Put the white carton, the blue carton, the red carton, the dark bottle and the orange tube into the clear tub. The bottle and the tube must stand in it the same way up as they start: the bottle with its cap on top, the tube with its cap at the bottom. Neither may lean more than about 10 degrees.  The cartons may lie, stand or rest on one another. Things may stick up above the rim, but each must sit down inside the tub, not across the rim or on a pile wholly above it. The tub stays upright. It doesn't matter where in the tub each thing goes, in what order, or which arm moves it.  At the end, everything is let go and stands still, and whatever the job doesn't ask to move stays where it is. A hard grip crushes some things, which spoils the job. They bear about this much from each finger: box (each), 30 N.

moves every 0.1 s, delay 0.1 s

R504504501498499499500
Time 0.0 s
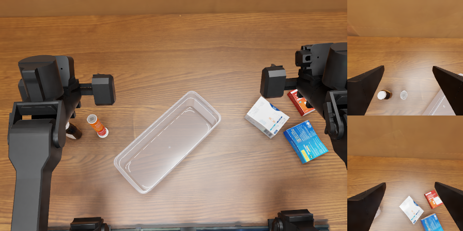C570 R567647337493561579600501508086 L447651331498564576600500502087

R508508502497499498500
R526523506490495495500
R542537510483492492500
R556550513477489490500
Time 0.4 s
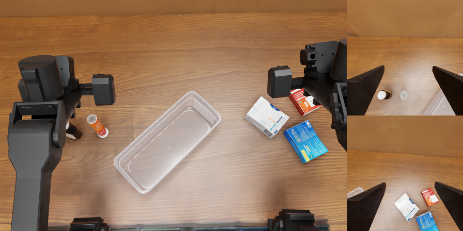C570 R575653339493568573599497513086 L447651331498564576600500502087

R562557515474487490500
R563559515472487492500
R558558513472486493500
R540558508474490495500
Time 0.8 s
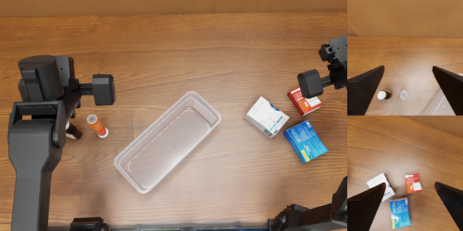C570 R599677344491591542594494533086 L447651331499564576600500502087

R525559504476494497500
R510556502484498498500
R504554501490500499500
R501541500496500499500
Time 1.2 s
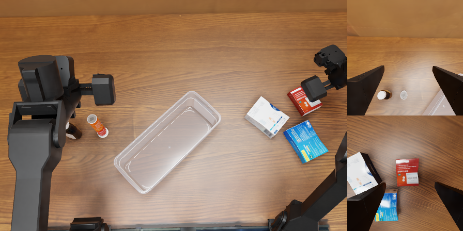C570 R608700345493599514591501541086 L447651331499564576600500502087

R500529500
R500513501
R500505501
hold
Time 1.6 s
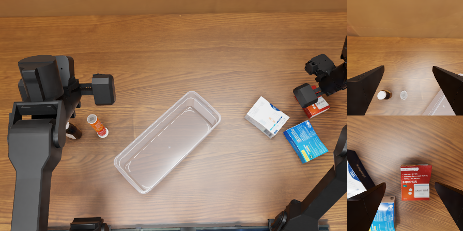C570 R608710346493599512591501541086 L447651331499564576600500502087

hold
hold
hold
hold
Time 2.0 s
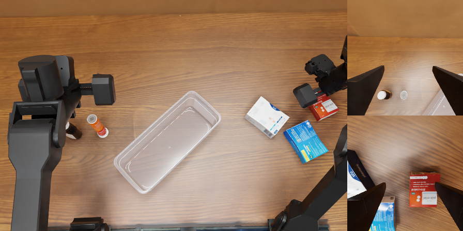C570 R608710346493599512591501541086 L447651331499564576600500502087

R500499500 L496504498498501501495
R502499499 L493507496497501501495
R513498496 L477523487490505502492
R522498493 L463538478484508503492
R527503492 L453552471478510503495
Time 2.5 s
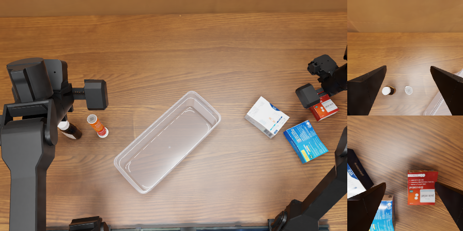C570 R611710345494599512591501541086 L441657327500571570600501498073

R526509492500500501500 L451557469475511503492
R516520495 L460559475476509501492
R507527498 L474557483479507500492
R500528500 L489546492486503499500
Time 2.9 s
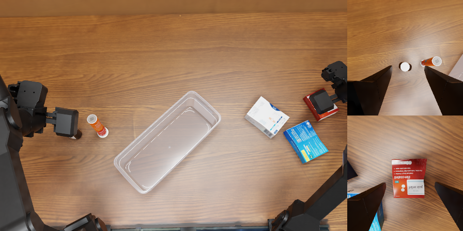C570 R619715342493599512591502541086 L423679317506590544599501484060

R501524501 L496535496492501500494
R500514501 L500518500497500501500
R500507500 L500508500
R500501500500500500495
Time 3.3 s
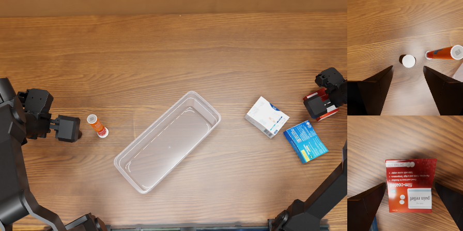C570 R619723342493599512591502541086 L421691315507594534598499483053

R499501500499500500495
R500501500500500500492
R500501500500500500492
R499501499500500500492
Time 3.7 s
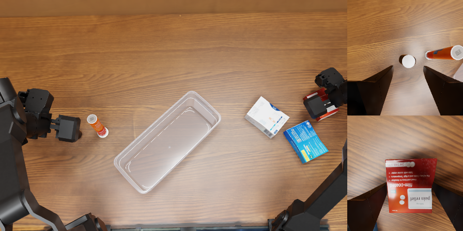C570 R619723342493599512591502541073 L421691315507594534598499483054

R499500501500500500492
R501500500500500500492
R500500500500500500492
R500500500500500500492
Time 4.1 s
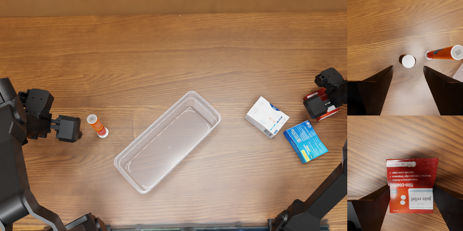C570 R619723342493599512591502541061 L421691315507594534598499483054

R499500500500500500495
R500500500500500500492
R501500500500500500495
R500500500500500500495
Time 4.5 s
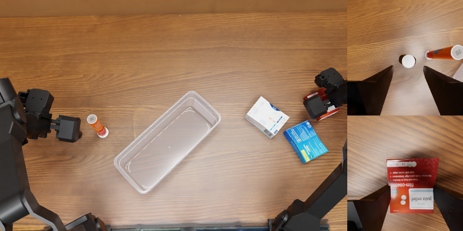C570 R619723342493599512591502541060 L421691315507594534598499483054

R500496500500500500506
R500493499
R495477499
R491464498
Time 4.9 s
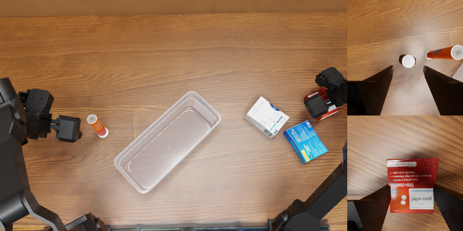C570 R619721342493599512591502540059 L421691315507594534598499483054

R473450494501497500500
R456445490500496500500
R441452487500495500500
R435461486501495500500
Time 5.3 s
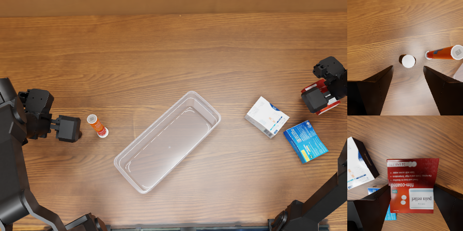C570 R606701339492599511590502544059 L421691315507594534598499483054

R432478484500494500500
R432490484500494501500
R432499484500494501500
R433499485500494500500
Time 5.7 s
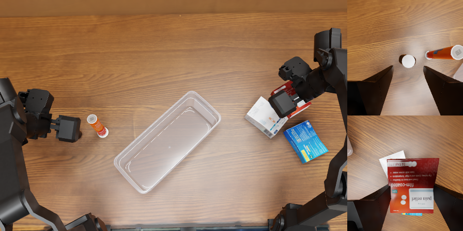C570 R579693333491599511586502551059 L421691315507594534598499483054

R432500485500494500500
R432500485500494500500
R433500485500495501500
R432499485500495501500
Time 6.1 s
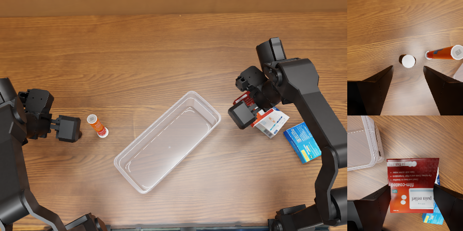C570 R552693326491599510581502558059 L421691315507594534598499483054

R432499485500494500500
R432499485501494500500
R434499485500494500500
R435499486500495500500
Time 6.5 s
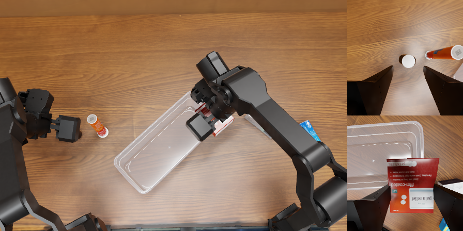C570 R525693320490599510576501565059 L421691315507594534598499483054

R448499489500496500500
R461500491500497500500
R480500496
R491500499
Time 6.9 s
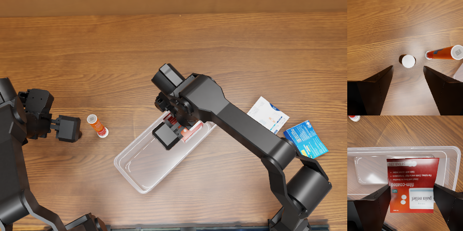C570 R506693315490599509573501569059 L421691315507594534598499483054

hold
hold
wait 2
R500502500 L500502501
R500505500500499500500 L501505502
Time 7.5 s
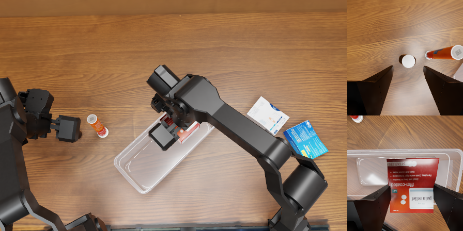C570 R505693315490599509573501569059 L421691315507594534598499483054

R500519500 L502514504
R500531501 L502522506
R499541501 L502524506
R499546501 L502522505
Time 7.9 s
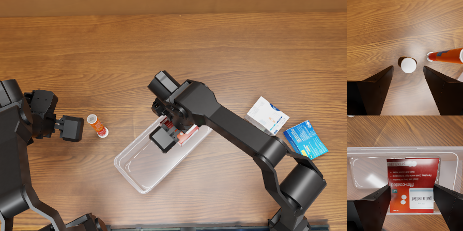C570 R504702315490599509572501569059 L422697317507594534598499483054

R499544500 L501514503
R499540500 L501508502
R500528500501499500514 L500503501499500500495
R500518500 L500501499499500500495
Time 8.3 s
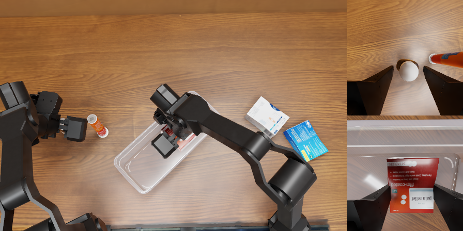C570 R504718316490599509572501569062 L422702318507594534598499483053

R500508500500500500494 L500500499499500500492
R500504500500500500492 L500500499500500500492
R500501500500500500514 L500500500500500500492
R501502499500500499513 L501501500500500500492
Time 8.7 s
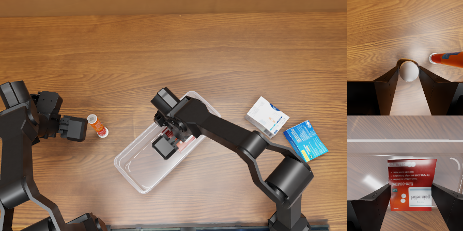C570 R504721316490599510572501569067 L422702318507594533598499483036

L500500500500500500492
L500500499500500500492
L499500500500500500492
L500500500500500500495
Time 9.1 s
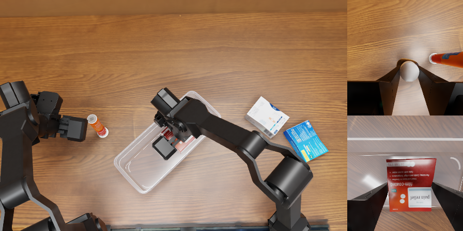C570 R505722316490599510572500569075 L422702318507594534599499483028

L500500500500500500492
L500500500500500500495
L501500500500500500495
L500496500500500500506
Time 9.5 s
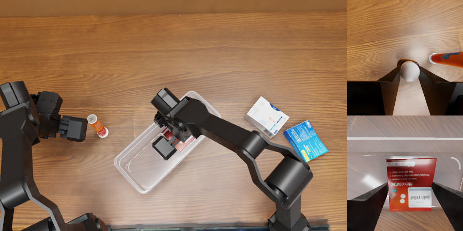C570 R505722316490599510572500569075 L422702318507594534599499483027

L500493500
R500497499 L499477501
R500493500 L499463501
R500477500 L500450501
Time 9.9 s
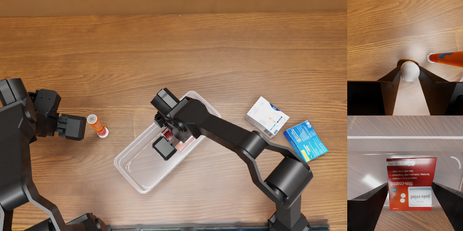C570 R505721315491599509572500569075 L422697318507594533599499483027

R500462500 L501443500
R500450500 L509441497
R501444499 L518441495
R506444500 L537442489
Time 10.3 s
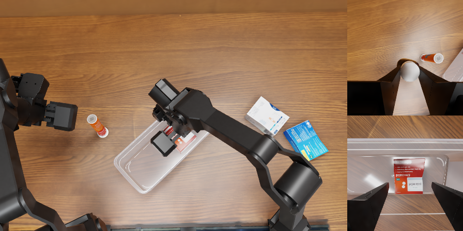C570 R504706315491599509572500569075 L424675318507594533598499483027

R513449498 L553443484500501500500
R532465498500503500500 L563455481504501499500
R547479498500505500500 L564466480507501499500
R561493498500506500511 L565492480502501500500
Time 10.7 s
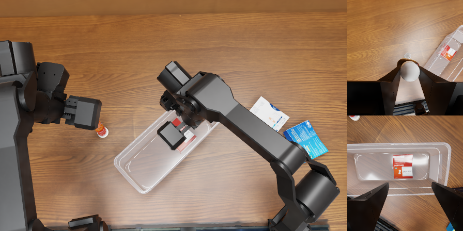C570 R513688315491599510574500567075 L446654312508593536598499481027

R567498497500506500511 L565512480496501500500
R570501496500506500506 L564533481495500500500
R569501496500507500500 L564543482
R569500496500507500500 L552541485500501499500
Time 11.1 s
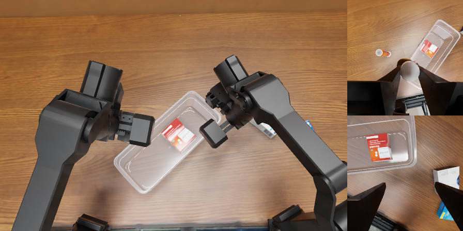C570 R540687314492599511580500560086 L473661304508594532598499480027

R569500496500506500500 L539532489
R569503496500506500500 L519517495
R569506496501506499500 L508506498
R569522496500507499500
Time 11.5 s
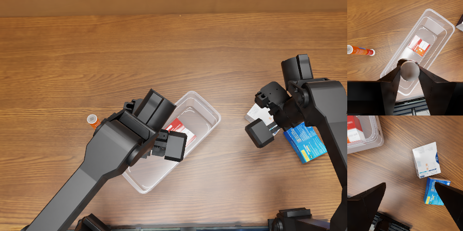C570 R568688313492599511585501552086 L486672300508594533598499479027

R568535497500506500500
R563542497500506500500
R557542498500505500500
R536531499500503500500
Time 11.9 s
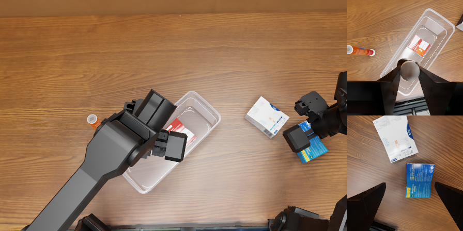C570 R594701312493599512589501545086 L486672300508594533598499479027

R521518500
R507506501
R502502499
hold
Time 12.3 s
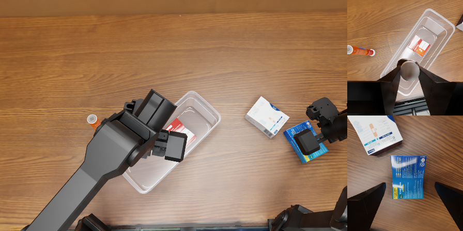C570 R602708312493599512591501542086 L486672300508594533598499479027

hold
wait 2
R500503500500501500500 L500503500
R500506499 L500506501
R499516498500501500500 L499519501500500501500
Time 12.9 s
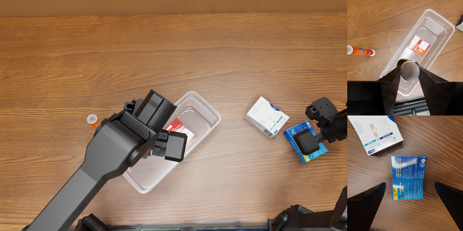C570 R602709312493599512591501543086 L486673300508594533598499479027

R500525499501502499500 L499531501
R500528499 L500542501
R501526500 L500546501
R500517500 L500544500
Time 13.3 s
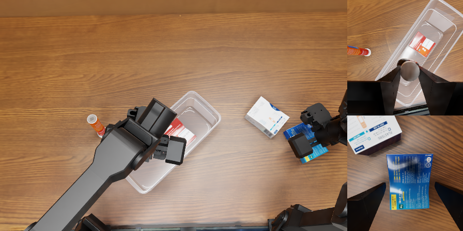C570 R602718311494599513591500541086 L486685300507594533598499479027

R500509501 L499540500
R500503501500500500495 L500529500500500501514
R500501500499500500495 L499520500
R500500499499500500492 L500509500500500500494
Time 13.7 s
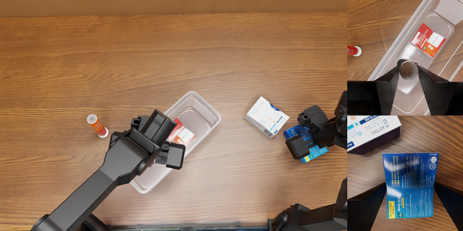C570 R602721312494599513591500541081 L486699300507594534598500479038

R500500500500500500492 L499506499500500500492
R500500500500500500492 L499503499500500500515
R500500500500500500492 L499503498499500500513
R500500500500500500495 L499502498
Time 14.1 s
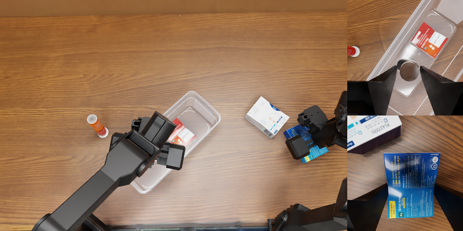C570 R602721311494599513591500541071 L486701300507594534598500479042

R500500500500500500492
R500500500500500500495
R500500500500500500495
R500497500500500500506
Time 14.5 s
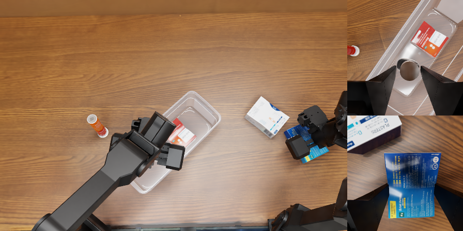C570 R602721311494599513591500541069 L486701300507594534598500479043

R500493500
R498477500 L500496500
R495464500500501500500 L500492500
R480451500501508500500 L500478501
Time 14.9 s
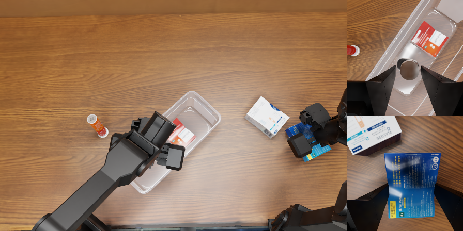C570 R601713312494599513591500540069 L486700300507594533598500479043

R464445500500513501500 L499466501
R447442502501519501500 L487463505
R437442503501523501500 L475469509
R431448503501526501500 L457481517
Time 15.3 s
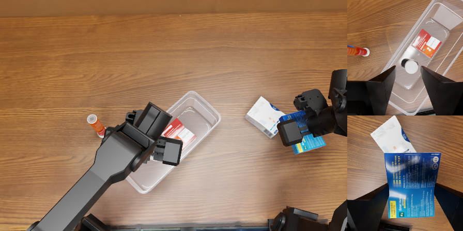C570 R585693312497599514598500522069 L483688302507594534598500480043

R431453503500526502500 L446492521500500501500
R432470503500526502500 L438498523
R432483504500526501500 L437499524
R431494504500526501500 L444500522500500500512
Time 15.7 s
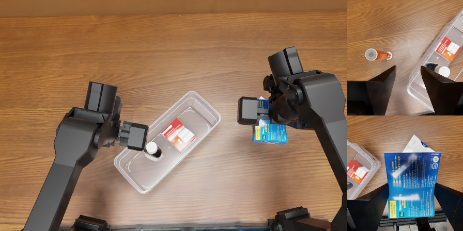C570 R558678314502599514599500486069 L460685310506594533598500480043

R432497504501526501500 L454499519501501500512
R432505504500525501500 L474499511500500500506
R431510504500525501500 L487500505
R434524504499525501500 L497499502
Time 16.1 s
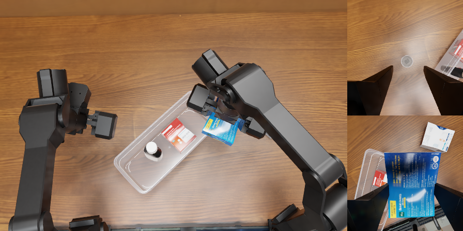C570 R530678315507599513588499452069 L445685316507594533598500479055

R437534504500524501500 L498499501
R454532504500517501500
R468524503500511500500
R486512502500505500500
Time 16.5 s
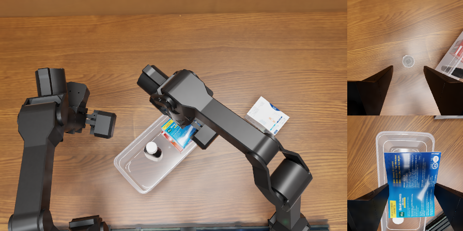C570 R508690316511599510571499429069 L444685316507594533598500480055

R495504500
hold
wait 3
R500503500 L501502501
R499505500 L501505502
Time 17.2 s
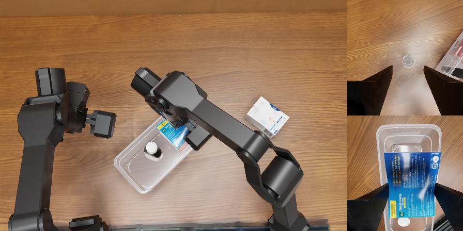C570 R506693317511599510568499427069 L444685316507594533598500480055

R498518499500499501500 L501514504
R498527500 L501522506
R499537500 L502524506
R499539501 L502522506
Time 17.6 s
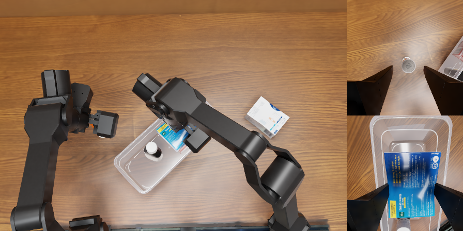C570 R506701316510599510569500428069 L445691318507594533598500479055

R499533500500500500514 L501514504
R500525500 L500508502
R500514500500500500494 L500503500500500500495
R500508500500500500492 L501502499500500500495
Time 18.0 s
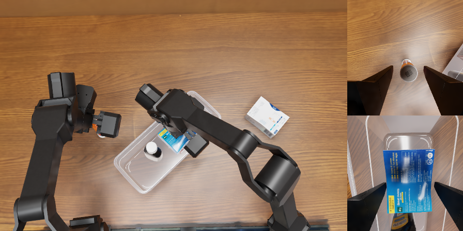C570 R506712316510599510569500428078 L445696320507594533598500479053

R500503500500500500512 L500500500501500500492
R501502500499500500511 L500500500500500500492
L500500500500500500495
L500500500500500500492
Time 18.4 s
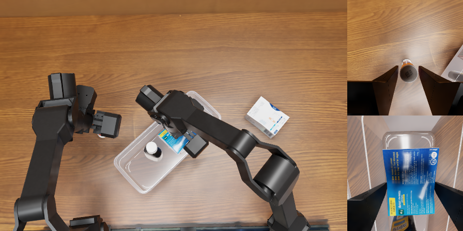C570 R506714316510599510569500428082 L445696320507594534598500479038

L499500499500499500492
L500500499500500500492
L500500500500500500492
L500500500500500500495
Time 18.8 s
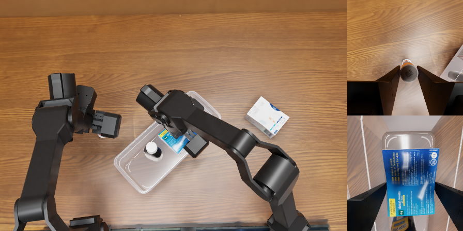C570 R506714316510599510569500428082 L445696320507594534598500480028

L500500500500500500492
L500500500500500500495
L500500500500500500495
R500497499 L500497500500500500506
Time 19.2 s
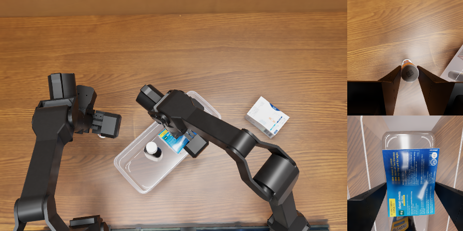C570 R506714316510599510569500428082 L445696320507594534598500480025

R500492500 L500493500
R500478500 L503477497
R500463500 L505463495
R506451500501496500500 L517450483
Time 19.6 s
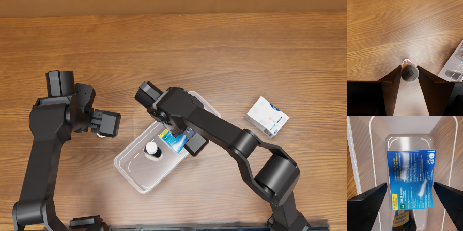C570 R505706317510599510569500428082 L446688318507594533598500479025

R513447501501493499500 L528445472500502500500
R530455506501480499500 L540445459
R546464509501470499500 L545448453500503500500
R558481512501460499505 L548464450500502499500
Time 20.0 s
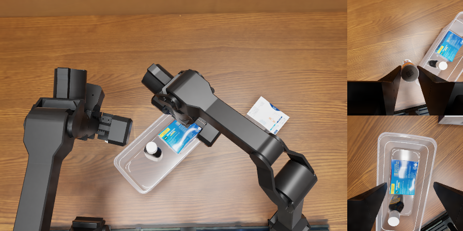C570 R514689318509599512581500442082 L459669307508594533597500477025

R562493513500457498505 L547478451501503499500
R565501513500455498500 L541499458
R564503513501455498500 L534509466500501500500
R564515513501456498500 L520512480
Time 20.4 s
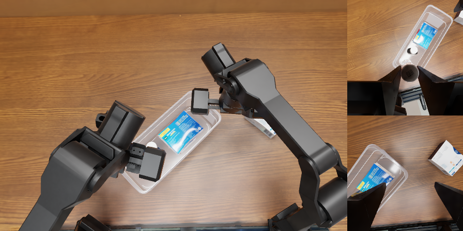C570 R538686324500599514600500499086 L477662288509594534596500473025

R564528513500455498500 L510507490
R562540513500457498500 L502503497
R558545513500459499500
R542537509500470499500
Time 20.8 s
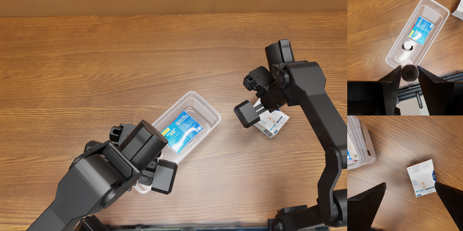C570 R563697329492599511583500556086 L481665284509594533596500473025

R528526506500480499500
R512512503500491499500
R504505500500497500500
hold
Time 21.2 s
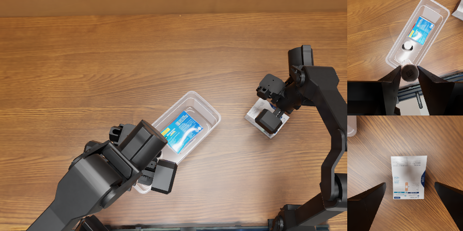C570 R573707331490599509566500575086 L481665284509594533596500473025

hold
hold
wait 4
R500503500 L500503500500501500500
R499505501 L500505501
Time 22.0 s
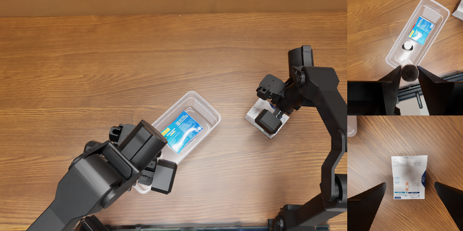C570 R573707330489599509567500575086 L481665284509594533596500473025

R500516501 L500518501
R500525501 L501530501
R501528500 L501542501
R499526501 L501545500
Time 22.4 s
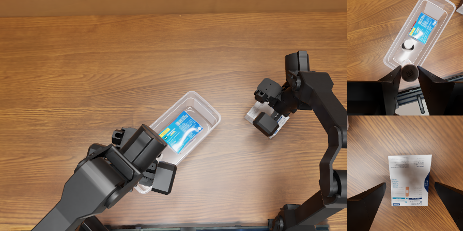C570 R573714331489599509567500575086 L480674285509594533596500473025

R500517501 L501544500
R500509500 L501540500
R500502501500499500495 L500529501501501499514
R499501500500499500495 L500521500
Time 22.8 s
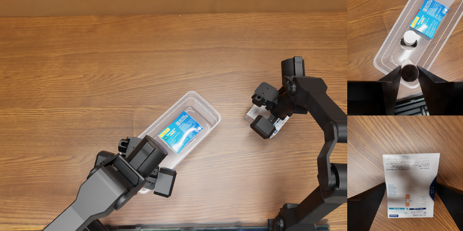C570 R573719331489599509567500575084 L480691284509594533596500473028

R499500500500499500492 L501509500500500499495
R500500500500500500492 L501504500500500500492
R500500500500500500495 L500501500500500500515
R500500500500500500492 L501501500500500500513
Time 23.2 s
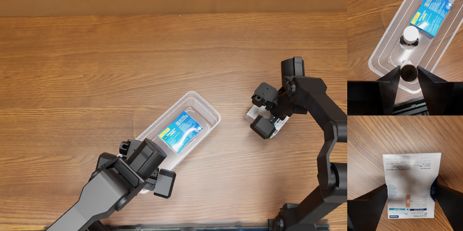C570 R573720331489599509566500575071 L480695284510594534596500472034

R500500500500500500495
R500500500500500500492
R500500500500500500492
R501500500500500500495
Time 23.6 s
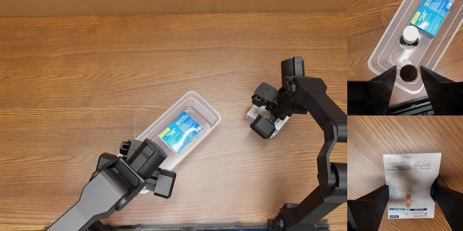C570 R573720331489599509566500575066 L481695284510594534596500472041

R500500500500500500492
R500500500500500500495
R500500500500500500495
R500497500500500500506
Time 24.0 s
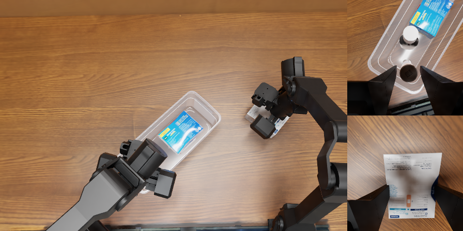C570 R573720331489599509566500575065 L481695284510594534596500472041

R500493500
R496477499500498500500 L500495500
R493464498500496500500 L500492500
R475450494500484500500 L499479501
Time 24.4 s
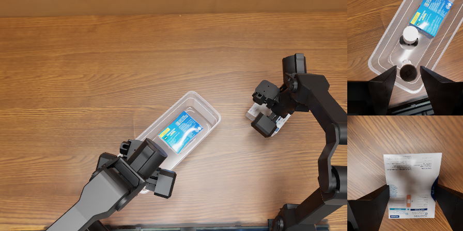C570 R572714331489599509565500576065 L481694284510594533596500472041

R459445489500474500500 L498468501
R443445487501464500500 L488467509
R436450484500460499500 L478473516
R432466484500458499500 L463485528
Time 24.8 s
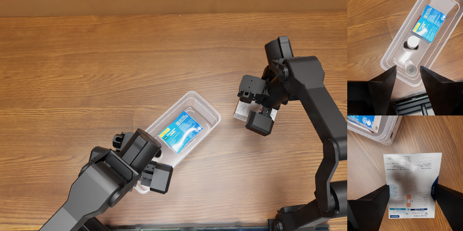C570 R555693327486599504532500595065 L477683287509594534596500473041

R432479484500458500500 L454494536
R433492485500458500500 L448499541
R432497485500458499500 L448499542
R436505486500460499500 L452499539500501501500
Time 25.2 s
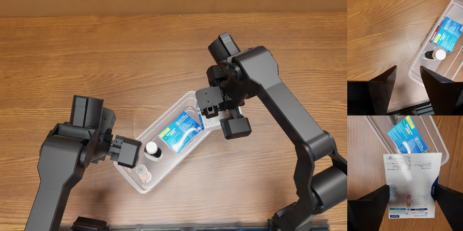C570 R528685320486599496473500596065 L458680302510594533596500473041

R440510487500462500500 L456499535
R458512492500474500500 L472500523
R472511494500483500500 L485500513
R489506498500493500500 L496499505
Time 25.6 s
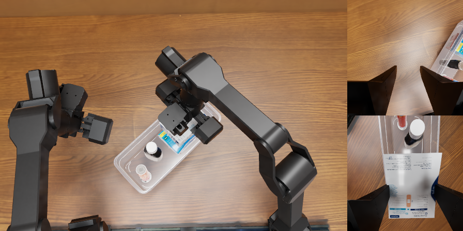C570 R507689315490599490433501575065 L444681313509594533596500472041

R497501500 L498500501
hold
hold
hold
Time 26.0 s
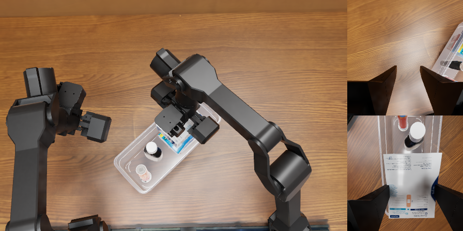C570 R506690315490599489430501572065 L443681314510594533596500472041

hold
R500503499
R500505500501501500500
R500515500
R499523501
R500528501
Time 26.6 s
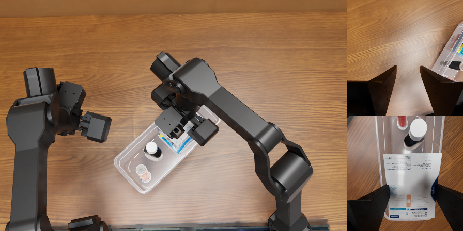C570 R506696315490599490431500572065 L443681314510594533596500472041

R500528501
R501521500500501499514
R500513500
R500506501500500500494
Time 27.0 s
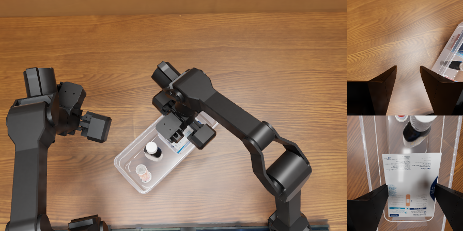C570 R506704315490599490431500573075 L443681314510594533596500472041

R501503500500500500492
R500501500500500500518
R499501499500500500517
R500500500500500500505
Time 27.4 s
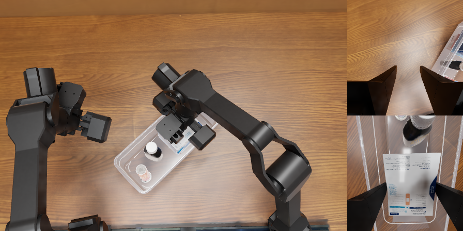C570 R506705315490599490432500573084 L443681314510594533596500472041

hold
hold
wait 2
R501497500
R501494499
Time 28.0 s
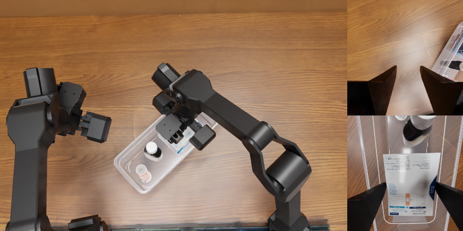C570 R506704315490599490432500573085 L443681314510594533596500472041

R506478500
R512463500500501500500
R533456501500504500500
R550456501500506500500
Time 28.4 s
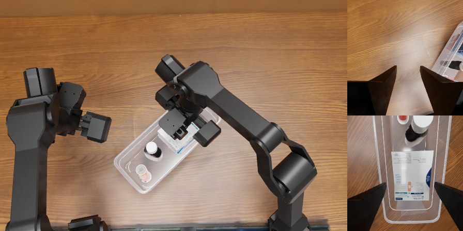C570 R510694315490599490433500574085 L443681314510594533596500472041

R561472504501508500500
R564488503501508500500
R552505503500506499500
R539512503500504499500
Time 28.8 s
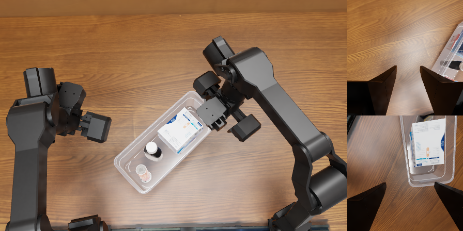C570 R533685317489599492441500581085 L443681314510594533596500472041

R519510501
R507504501
hold
hold
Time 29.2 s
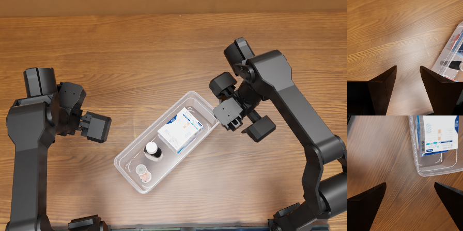C570 R540687317489599492443500582085 L443681314510594533596500472041

hold
hold
hold
hold
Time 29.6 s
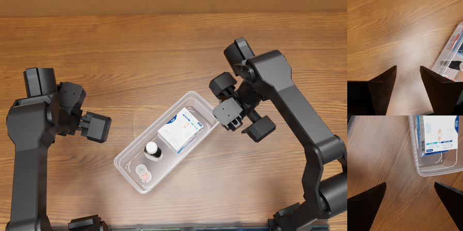C570 R540688317489599492443500582085 L443681314510594533596500472041

hold
hold
hold
hold
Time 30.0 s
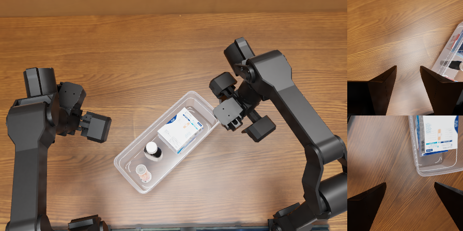C570 R540687317489599492443500582085 L443681314510594533596500472041

hold
hold
hold
hold
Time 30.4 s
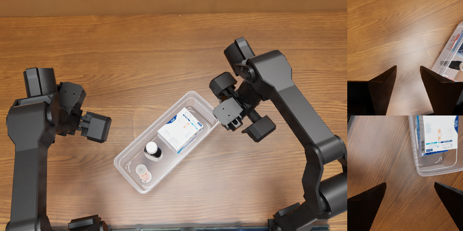C570 R540687317489599492443500582085 L443681314510594533596500472041

done
